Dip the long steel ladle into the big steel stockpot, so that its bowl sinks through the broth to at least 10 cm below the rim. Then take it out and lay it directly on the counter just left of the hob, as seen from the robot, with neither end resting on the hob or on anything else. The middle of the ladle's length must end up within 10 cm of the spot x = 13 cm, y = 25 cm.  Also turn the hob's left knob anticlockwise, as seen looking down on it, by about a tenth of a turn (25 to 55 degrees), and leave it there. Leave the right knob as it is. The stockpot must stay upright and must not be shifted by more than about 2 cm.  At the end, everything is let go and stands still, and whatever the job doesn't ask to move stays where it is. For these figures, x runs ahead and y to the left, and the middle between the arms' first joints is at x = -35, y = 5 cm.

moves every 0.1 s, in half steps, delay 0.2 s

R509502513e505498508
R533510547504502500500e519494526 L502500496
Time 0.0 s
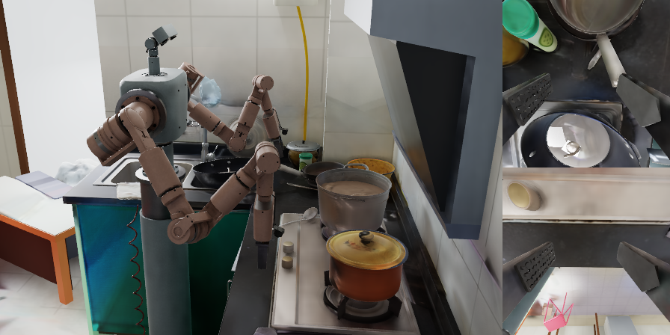C520 R509687582500600500492500400083e464653567 L534673789530595499491502400082e485654767

R558520593508502501500e535486551 L502500496
R573524629508500501500e547478572
R575524647e550468581
R567522648500500498500e549462586
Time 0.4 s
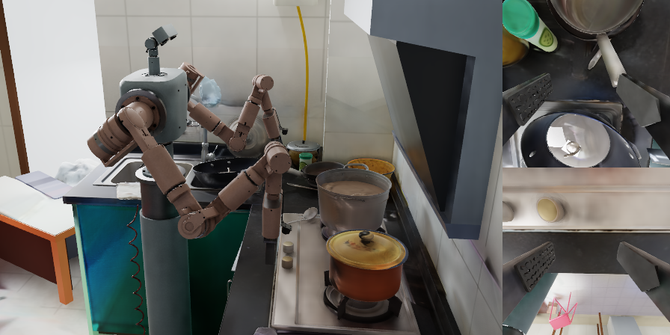C520 R517690596498600503491503400083e469651574 L534673789530595499491502400082e485654767

R556518633496500496500e542460580
R539514603494498497500e531464565
R524508560e520476538
R512502523e507490513
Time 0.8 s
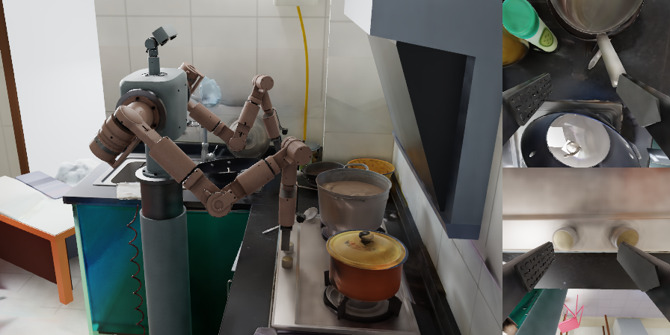C520 R529694622499600503490503401083e477644589 L534673789530595499491502400082e485654767

R506500501
R504502498
R504502496
R504502496
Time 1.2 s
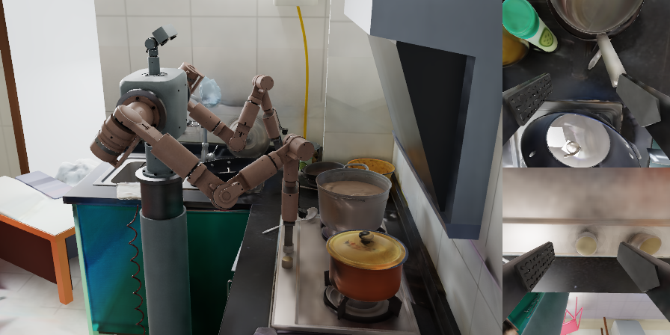C520 R532695631500600501493501400083e480641595 L534673789530595499491502400082e485654767

hold
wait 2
R500520500e494510501
R498560502e482526502
R496568502e480530500
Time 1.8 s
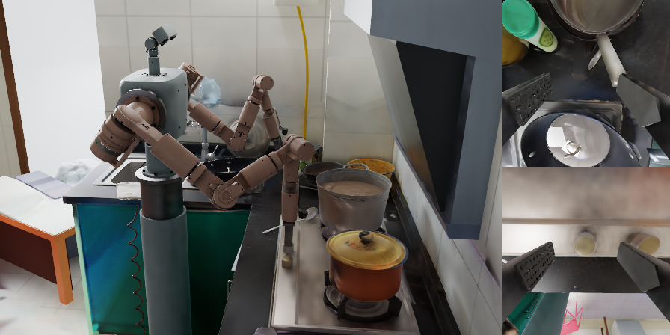C520 R532695631500600501492501400083e480641595 L534673789530595499491502400082e485654767

R494536501e488516499
R496510498
hold
hold
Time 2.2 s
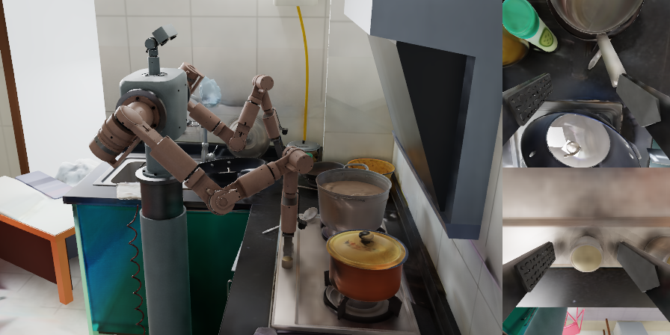C520 R531705631500600501491501400083e477646595 L534673789530595499491502400082e485654767

hold
R500500500500500500460
R500500500500500500460
R500500500500500500468
R500500500500500500480
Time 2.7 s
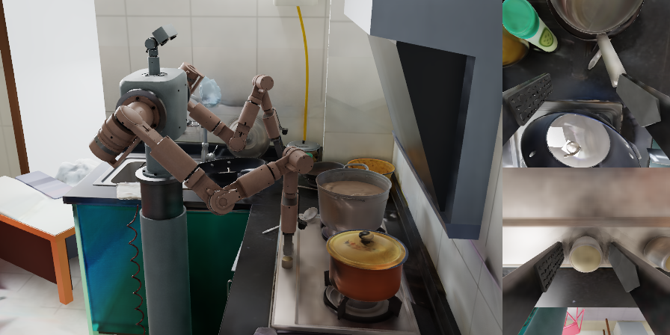C520 R531705631500600501491501400059e477646595 L534673789530595499491502400082e485654767

R500500500500500500492
R500500500500500500492
R500500500500500500492
R500500500500484500490
R500500500500468500490
R500500500500464498490
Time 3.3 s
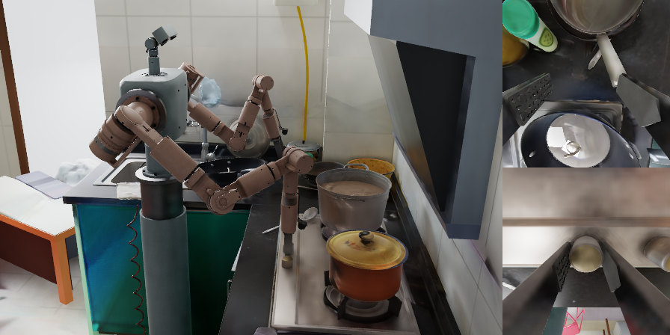C520 R531705631500600501493501400036e477646594 L534673789530595499491502400082e485654767

R500500500500464498490
R502500498498464500490
R502500500500464500490
R502498500500464500490
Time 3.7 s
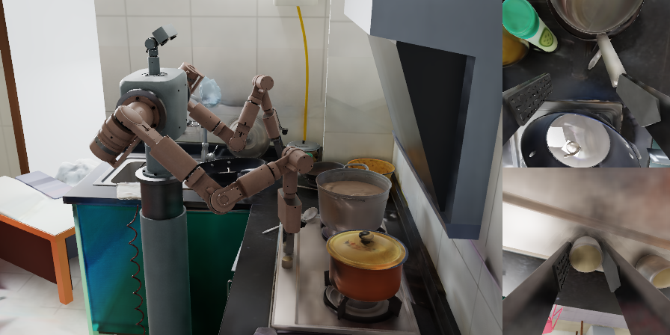C520 R531705631500600501521501402036e477644592 L534673789530595499491502400082e485654767

R500498500500464500490
R500500500500464500490
R500500500500464500490
R500500500500480500490
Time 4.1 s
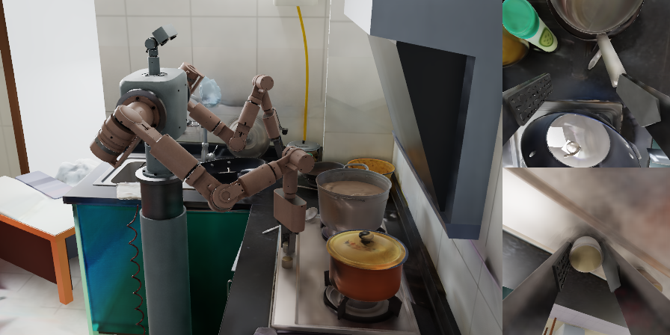C520 R531705630500600501548501412036e478643590 L534673789530595499491502400082e485654767

R502500500
R500498502500500500534
R500500500500500500534
R500500500500500500515
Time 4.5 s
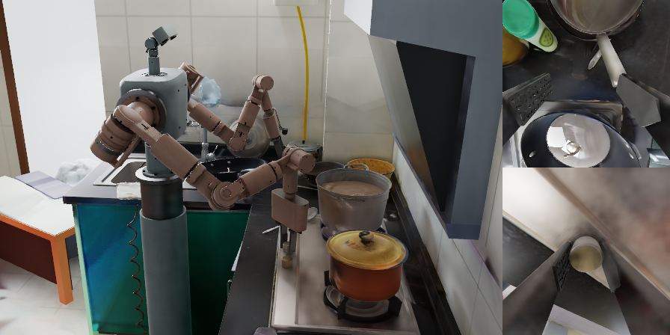C520 R531705630500600501559501419045e479642589 L534673789530595499491502400082e485654767

hold
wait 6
R506498503500502496500e500500498
R519492512499504488500e500500496
R533484527500504476500e499498492
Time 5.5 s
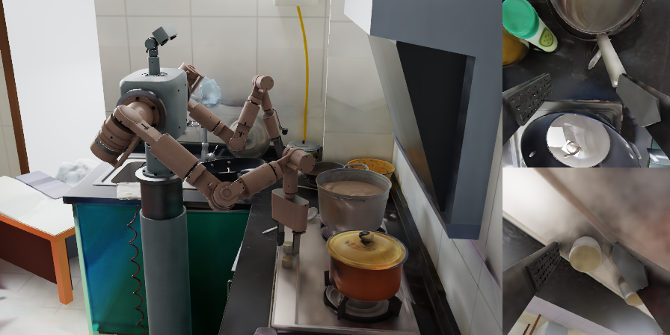C520 R531705630500600501559501419069e479642589 L534673789530595499491502400082e485654767

R543474544503506466500e499498486
R542466560506506461500e498496484
R532460575512502461500e498494484
R515456589516498462500e498494482
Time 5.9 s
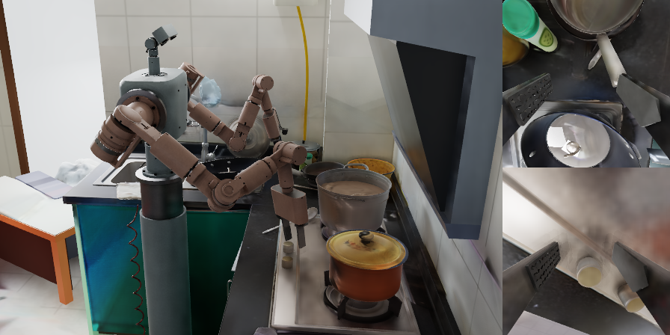C520 R539701638520598501553491415069e479641587 L534673789530595499491502400082e485654767

R494458595521496468500e500494482
R477462595523494474500e498494484
R466470580520492480500e499494486
R466478562517492488500e501496490
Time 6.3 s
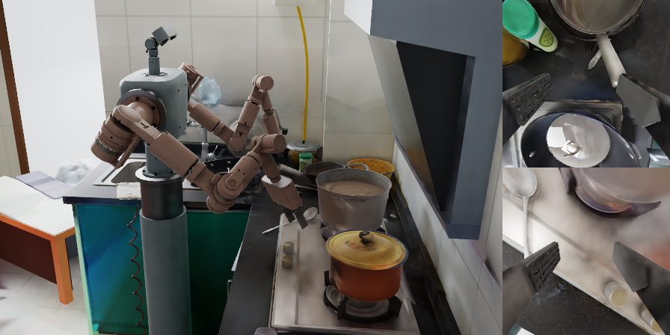C520 R541692657545588515549490413069e479640584 L534673789530595499491502400082e485654767

R478488536510496495500e501496494
R489496513e500498498
R496498504
hold
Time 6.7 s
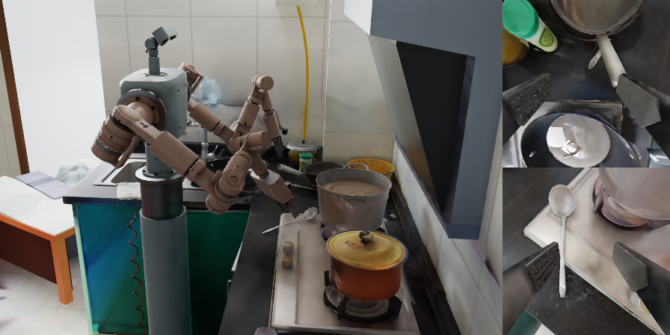C520 R536688667551583525551495414069e479639582 L534673789530595499491502400082e485654767

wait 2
R504502498502500498500e498504496
R510510495503504494500e491512493
R517518492505508489500e483522492
R523526490505510485500e477530488
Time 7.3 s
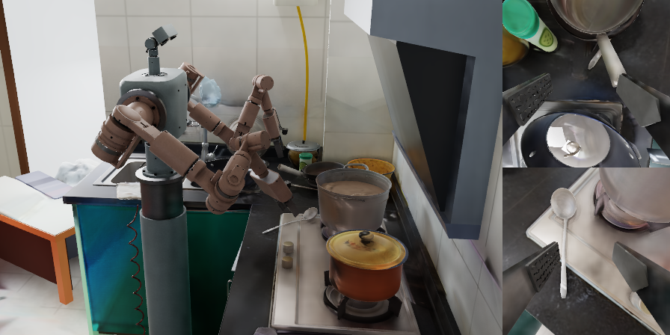C520 R537688668552581526551495414069e478640582 L534673789530595499491502400082e485654767

R525530487506512481500e468538485
R521532486510510477500e460544478
R513532489512508475500e451548475
R505530491512506475500e445550475
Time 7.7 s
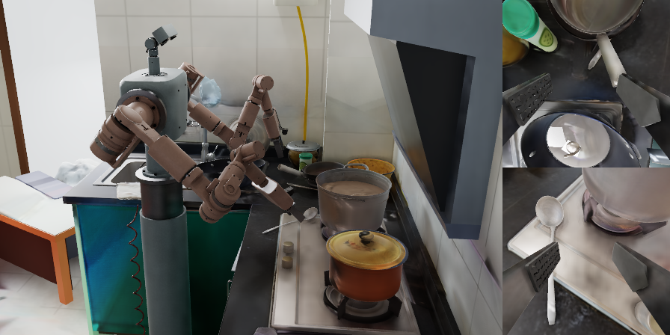C520 R542692666562574524544493410069e474645580 L534673789530595499491502400082e485654767

R492526499512502475500e441548476
R479520506513498475500e439546474
R465514516514492476500e437542474
R452510521512490479500e437536474
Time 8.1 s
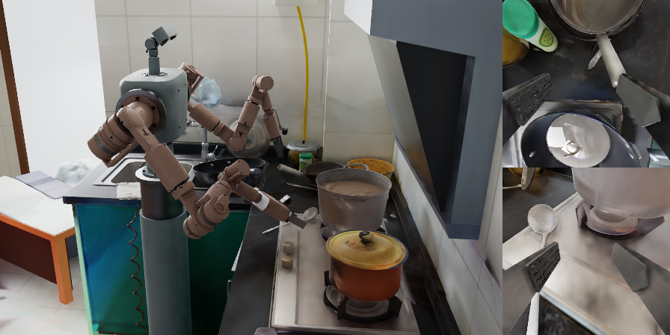C520 R543697665578555529538494408069e462656574 L534673789530595499491502400082e485654767

R444506526512488481500e439532478
R439504530512486483500e442526480
R439504528511486487500e450520481
R442502526507486491500e458516484
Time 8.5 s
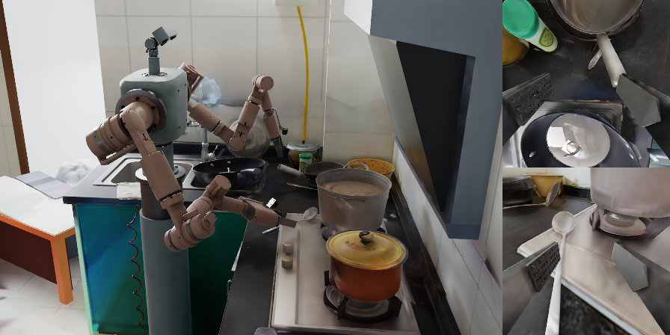C520 R536697669583540538543497410069e451663569 L534673789530595499491502400082e485654767

R456502519505490493500e469512489
R473502511504494496500e481506494
R488502505e492502497
hold
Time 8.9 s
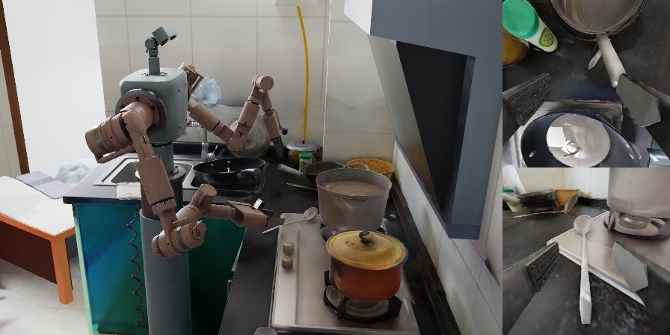C520 R524697675582530548551499414069e442666566 L534673789530595499491502400082e485654767

hold
hold
hold
R500508498500500500460
R502518498500498500460
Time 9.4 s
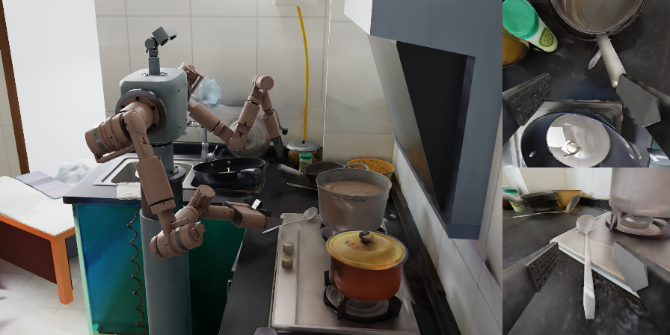C520 R523698675582530549552499414069e441667566 L534673789530595499491502400082e485654767

R502522498500498500478
R502524498500500500490
R500524498500500502493
R498522498500498502495e508496497
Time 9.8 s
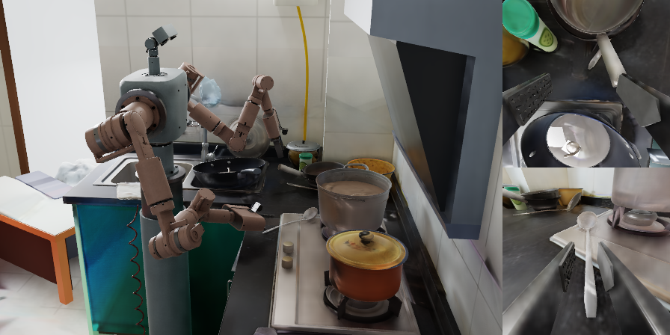C520 R523701675581529550553499415027e440667566 L534673789530595499491502400082e485654767

R500512498e512494497
R502506502
R504506504
R504508502
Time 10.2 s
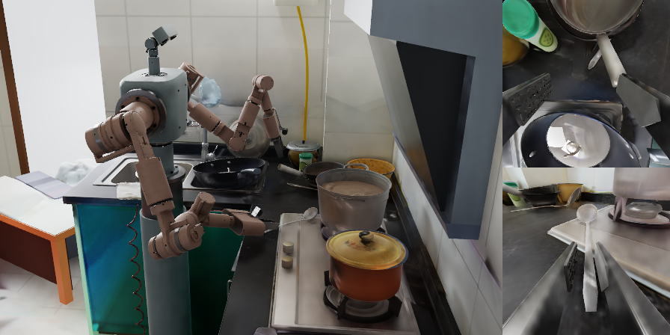C520 R523705675581530551553500415022e440667565 L534673789530595499491502400082e485654767

R502508500
R500504500500500500479
R500500500500500500479
R500500500500500500488
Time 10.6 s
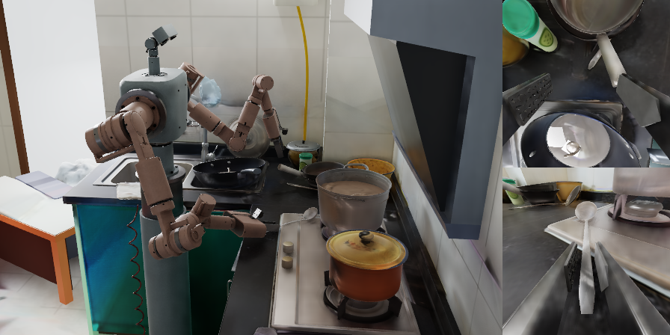C520 R524706675581530551553499415017e440667566 L534673789530595499491502400082e485654767

R500500500500500500488
R500500500500500500488
R500488500
R500476500
R500476500e523486494
R500476500e526484495
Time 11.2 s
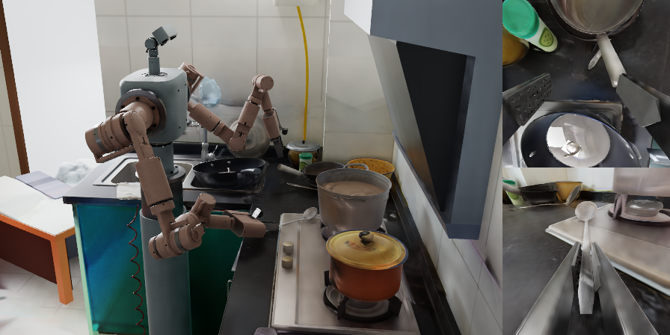C520 R523705675580531551553501415012e440667565 L534673789530595499491502400082e485654767

R502472500
R502476500
R500488500
hold
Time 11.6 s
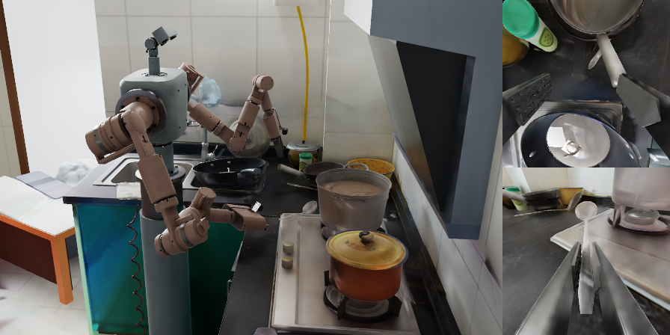C520 R523700676580530551553501416012e444664564 L534673789530595499491502400082e485654767

hold
hold
R506492503e509498505
R521474512504504502490e530490515
R537448524508508503490e557478530
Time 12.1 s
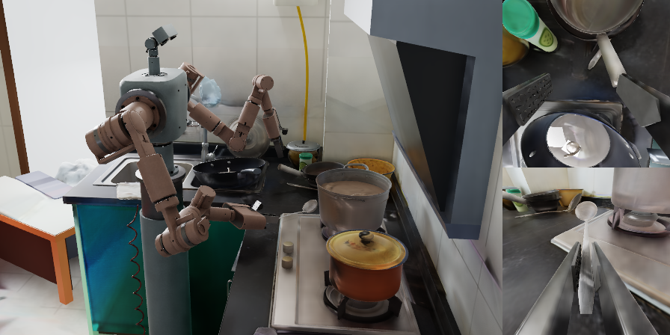C520 R523699675580530551554501416012e446663565 L534673789530595499491502400082e485654767

R546422540510510503490e585460544
R545406548511510505490e602442554
R539392552509508505490e611420561
R529390549504506504490e613400567
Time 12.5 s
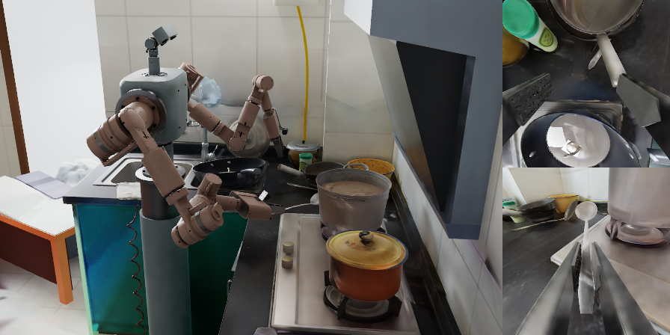C520 R531688680583531547548507412012e458657571 L534673789530595499491502400082e485654767

R517392545498506500490e606382574
R505398534492506499490e592370579
R498402522487506495490e576362579
R494410505483508492490e556364577
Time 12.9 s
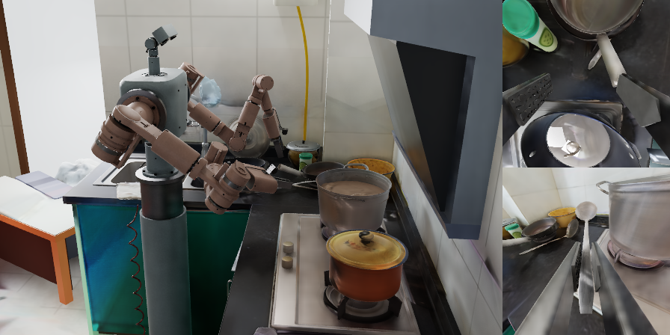C520 R536667688584533542541510409012e480636585 L534673789530595499491502400082e485654767

R491424491481510490490e537376571
R493434487483510490490e522392560
R495450486485506491490e510420543
R497468490491504493490e504452524
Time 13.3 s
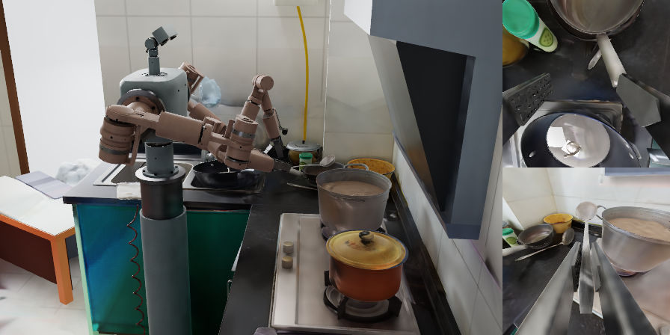C520 R535653688588534533535500406012e491612598 L534673789530595499491502400082e485654767

R498486496e501482510
hold
hold
hold
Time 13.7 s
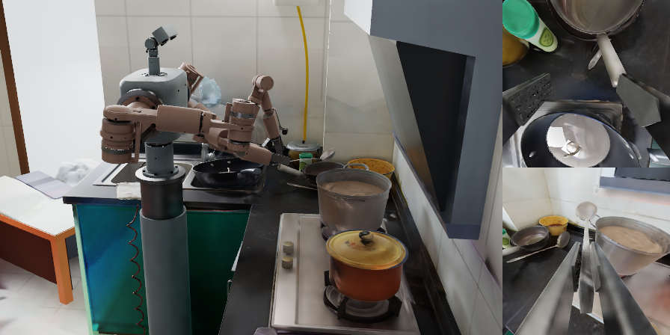C520 R534646686591532528532492406012e492602604 L534673789530595499491502400082e485654767

hold
R508500499498500500490e500498498
R525498493496506502490e500498498
R547494483494514505490e500498502
R566492475491520507490e500498504
R581494464489526513490e500498504
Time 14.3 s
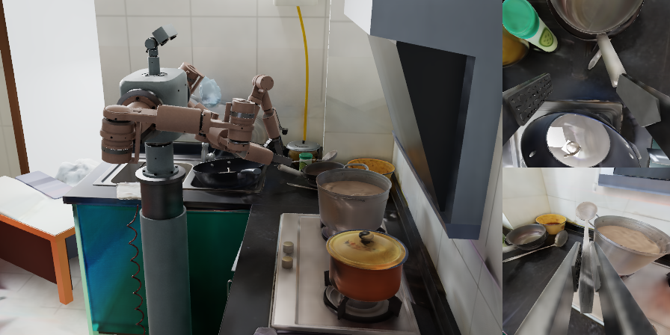C520 R537646685591534524529489405012e492601605 L534673789530595499491502400082e485654767

R586496455492530519490e500498504
R585500447492530525490e500496504
R581506444495528531490e500494504
R570512441500526536490e500494504
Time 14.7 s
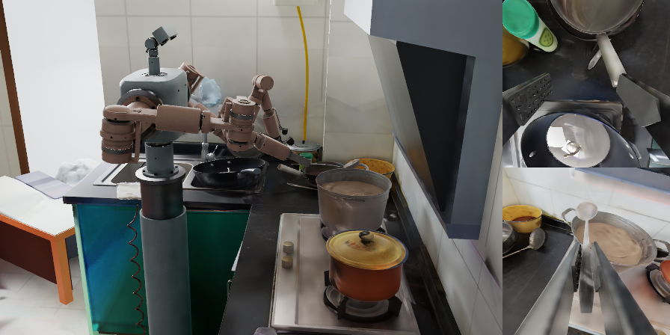C520 R554645677589545504512483402012e492601606 L534673789530595499491502400082e485654767

R557518444504522540490e500494504
R543524449510520541490e500492504
R530526459514516541490e500492504
R519526470518510538490e500492504
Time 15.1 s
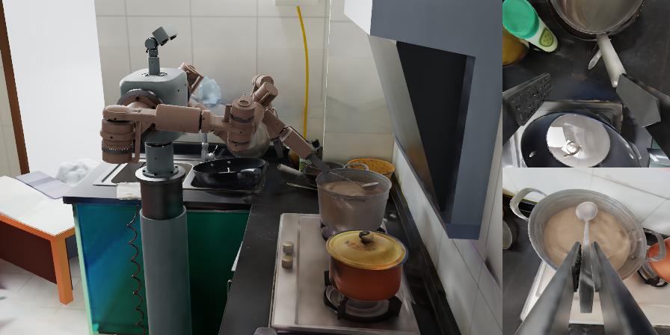C520 R566648666576565490501482402012e492600607 L534673789530595499491502400082e485654767

R510524479520508536490e500492502
R503522488519506532490e500492504
R500516496519504524490e500494502
R498512500516502518490e500496500
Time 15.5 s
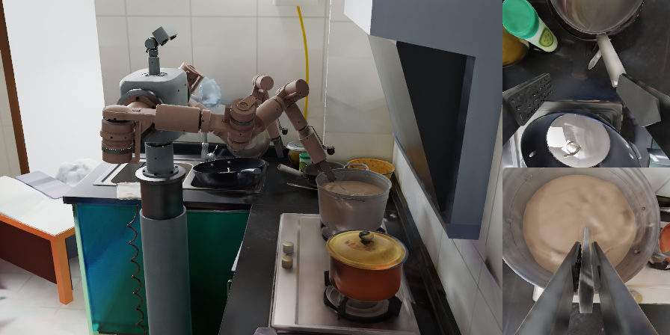C520 R571654659550586494497495400012e492598607 L534673789530595499491502400082e485654767

R500506500509500511490e500498500
Re500498500
hold
hold
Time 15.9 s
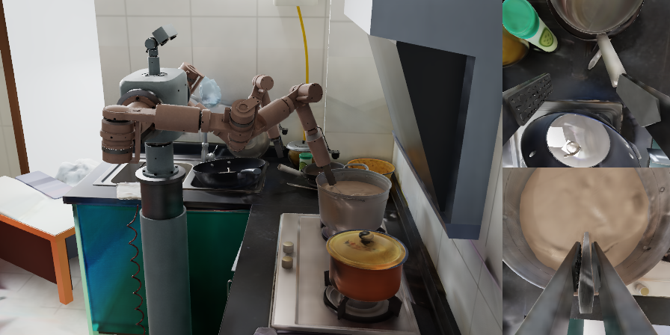C520 R570656659540592501496503400012e492597608 L534673789530595499491502400082e485654767

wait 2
R498500500498500496490e500502500
R498494504491502489490e498504504
R499488510482500478490e497504512
R498478522474498466490e498508516
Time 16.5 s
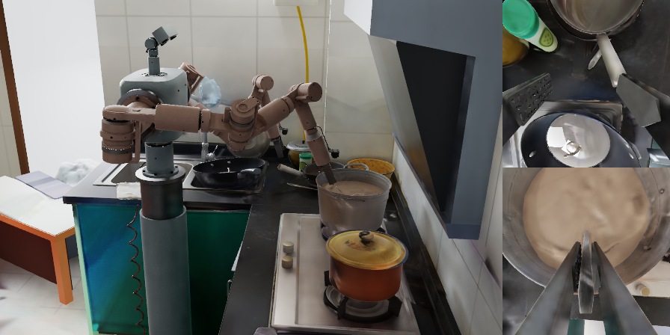C520 R571655659542591501496503400012e492597608 L534673789530595499491502400082e485654767

R492466539475496456490e496508522
R482456558479492448490e496508522
R467450576484486443490e496508522
R451448589492478442490e496508521
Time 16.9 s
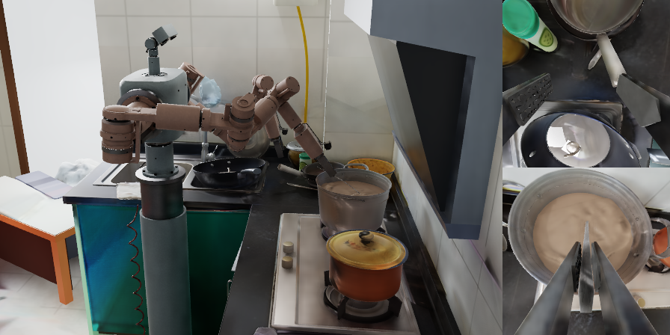C520 R571650663561578488494490401012e492598611 L534673789530595499491502400082e485654767

R437452595501474448490e496506519
R427460592508472455490e496506519
R422470584509472465490e496504517
R434482563508476477490e497502514
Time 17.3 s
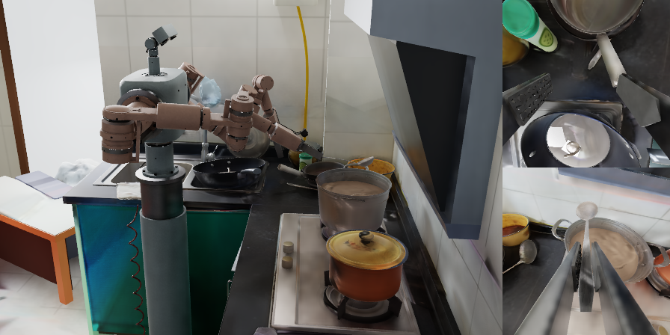C520 R560638682590543497502488401012e491599616 L534673789530595499491502400082e485654767

R458490538507484487490e499502506
R482498516503494494490e498502502
R492500503
R496502500
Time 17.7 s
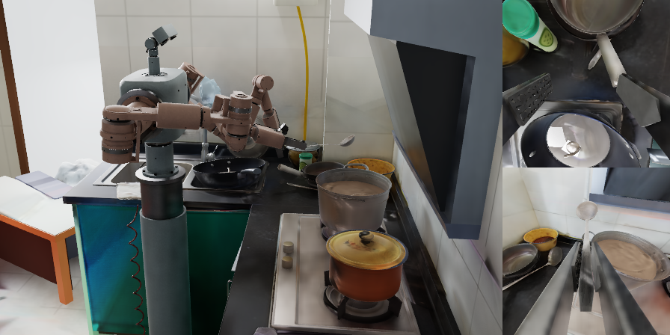C520 R549634694595529512515491401012e490600618 L534673789530595499491502400082e485654767

hold
hold
hold
R500504504e500502498
R509516513502494500490e501514494
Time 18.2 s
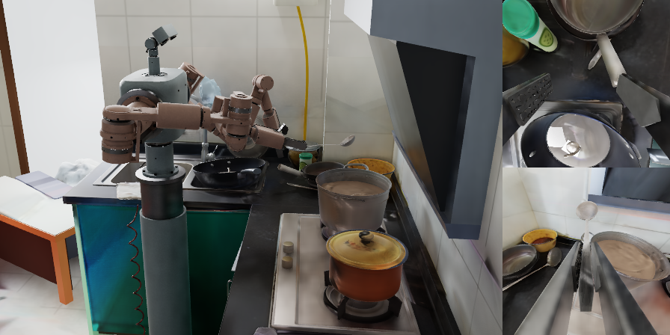C520 R549634693595528511514492401012e490600618 L534673789530595499491502400082e485654767

R517532526506488499490e501528486
R522550536508486499490e498542482
R522568540508482499490e496556480
R517582545508476497490e493564475
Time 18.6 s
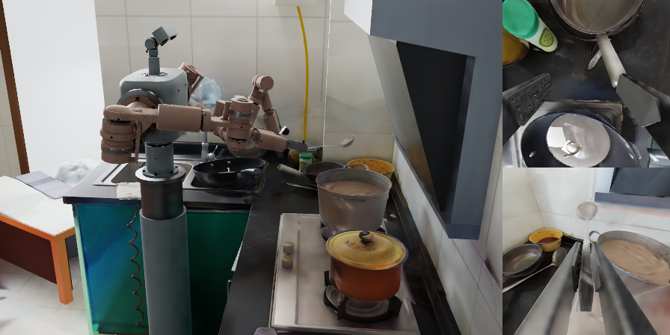C520 R551639698595527518520494402012e490604616 L534673789530595499491502400082e485654767

R507596550506472499490e489570473
R495610549502470502490e485574473
R477622549500468502490e479576474
R458632544498466504490e475574474
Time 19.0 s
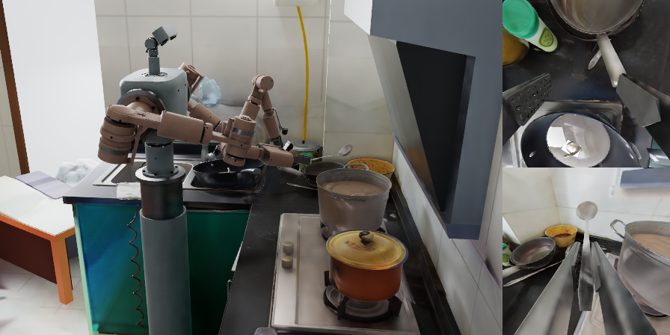C520 R554655709590524537538499407012e489617611 L534673789530595499491502400082e485654767

R444636540497464506490e473570473
R433632533495466507490e471564475
R426622524495470507490e472556481
R429604515495474507490e476546482
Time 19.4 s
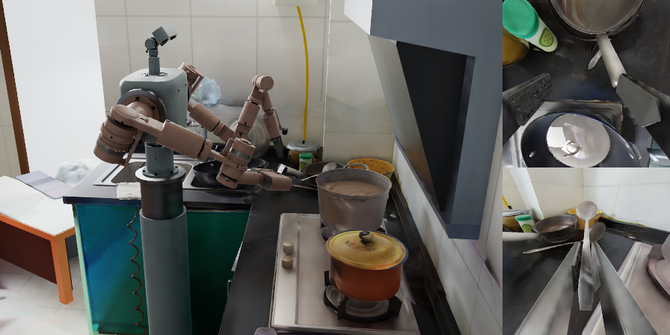C520 R547678718579526556558499418012e485630606 L534673789530595499491502400082e485654767

R441580510495480507490e480534486
R462548506496488504490e489520491
R486520501e496506496
R498504498
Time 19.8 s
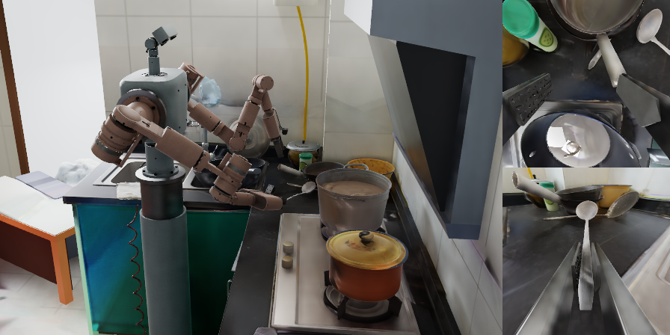C520 R532702722565532569573499432012e480640602 L534673789530595499491502400082e485654767

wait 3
R498502502
R498506500
R498506500
R500506500
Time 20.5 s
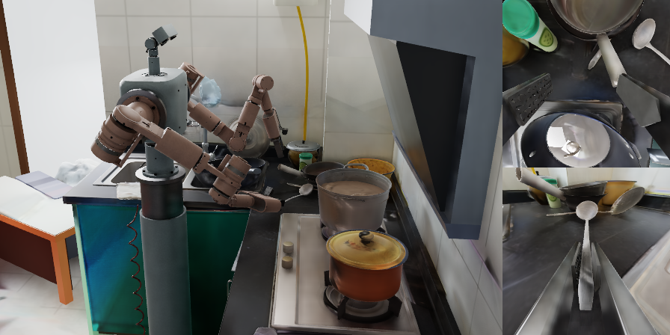C520 R531703722564533570574499433012e479641602 L534673789530595499491502400082e485654767

R500506500
R500506500e489516493
Re489516493
R500504498
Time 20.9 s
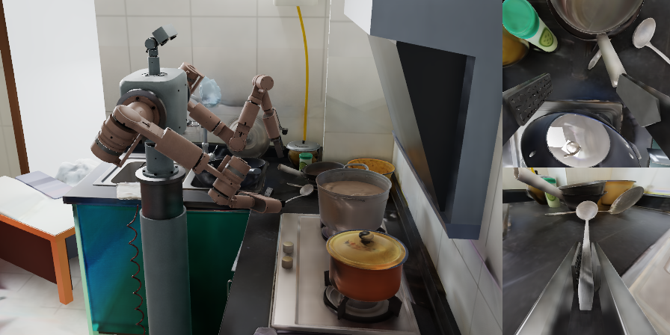C520 R531704721564532570574499433012e479641602 L534673789530595499491502400082e485654767

R500506500
R500506500
R500506500
R500506500
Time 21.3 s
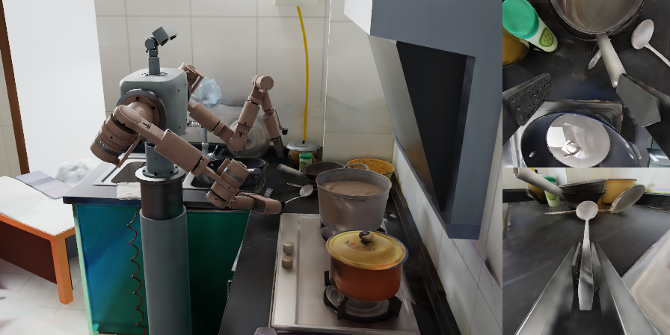C520 R531705722564533570574499433012e477644602 L534673789530595499491502400082e485654767

R500506500
R500504500e489516493
R500502500500500500529e489514493
R500502498500502502529
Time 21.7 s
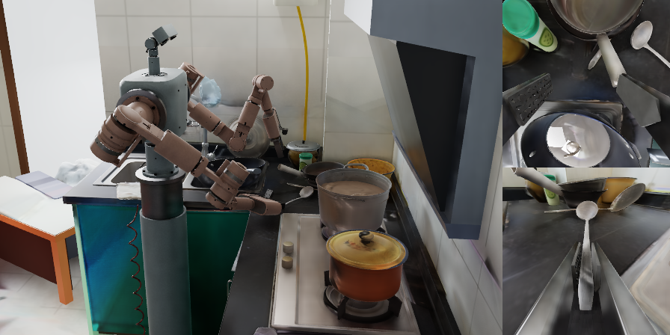C520 R531706722564532570574498433012e477645602 L534673789530595499491502400082e485654767

R500502500500500502514
hold
hold
hold
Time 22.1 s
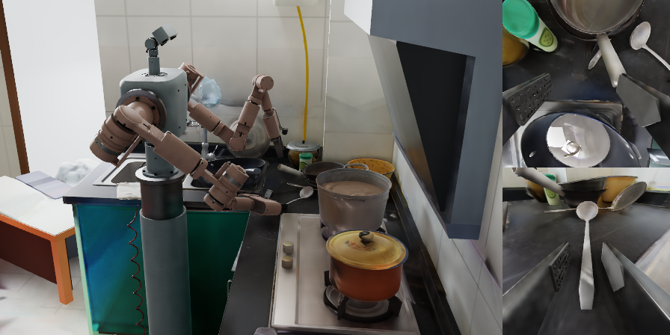C520 R531706722564533570574499433040e476646601 L534673789530595499491502400082e485654767

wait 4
R499494494e503496494
R494478481500500498500e510486479
R490462461e520472458
R484452445502498498500e524458443
R477448432e525450433
R470448425e523446433
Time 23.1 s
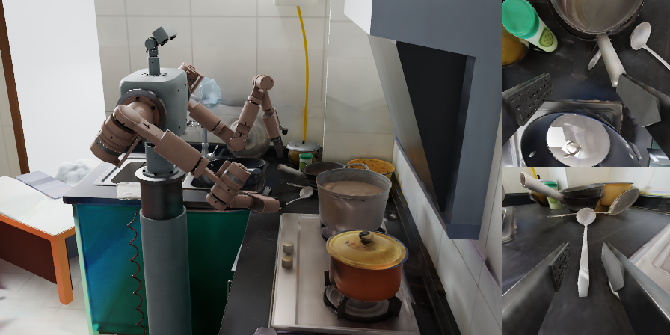C520 R529700717563532571574500433040e478642595 L534673789530595499491502400082e485654767

R472454426e518446438
R476466438498502502500e511456451
R486478459e507472469
R496490484e503488488
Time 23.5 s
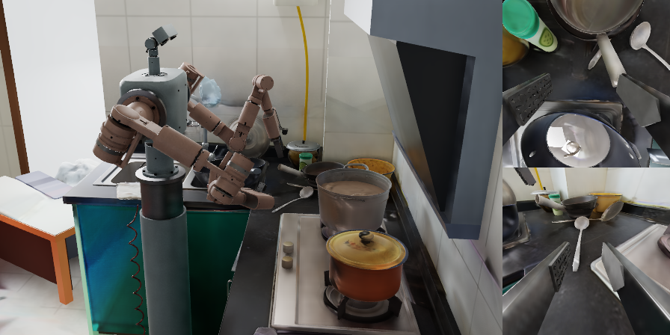C520 R523691704563531571575500434040e482633583 L534673789530595499491502400082e485654767

hold
hold
hold
hold
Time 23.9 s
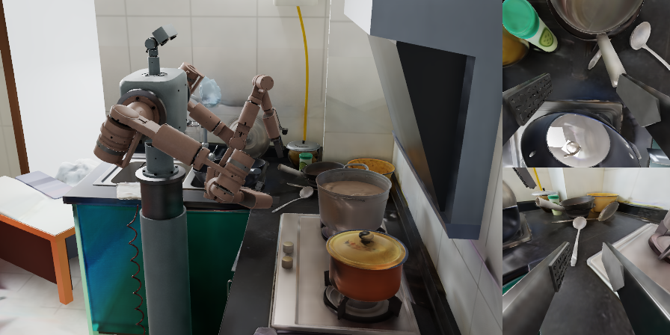C520 R522689699563532570574500433040e483629580 L534673789530595499491502400082e485654767

hold
hold
hold
hold
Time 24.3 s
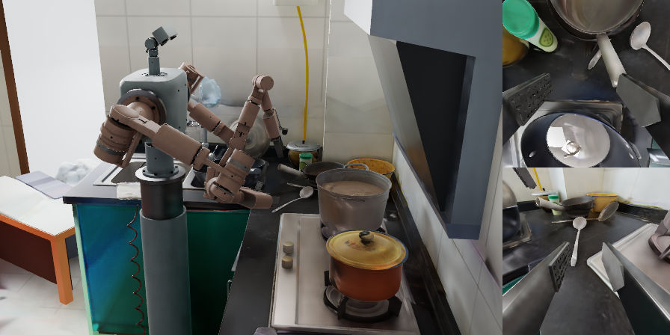C520 R522689699563532570574500433040e483629580 L534673789530595499491502400082e485654767

hold
hold
hold
hold
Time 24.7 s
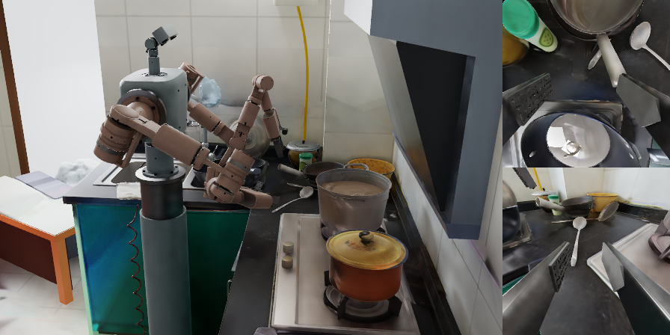C520 R522689699563532570574501433040e483629580 L534673789530595499491502400082e485654767

hold
hold
hold
hold
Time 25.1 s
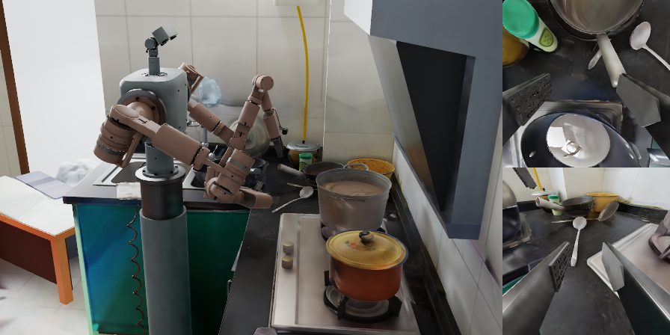C520 R522689699563532570574501433040e483629580 L534673789530595499491502400082e485654767

done
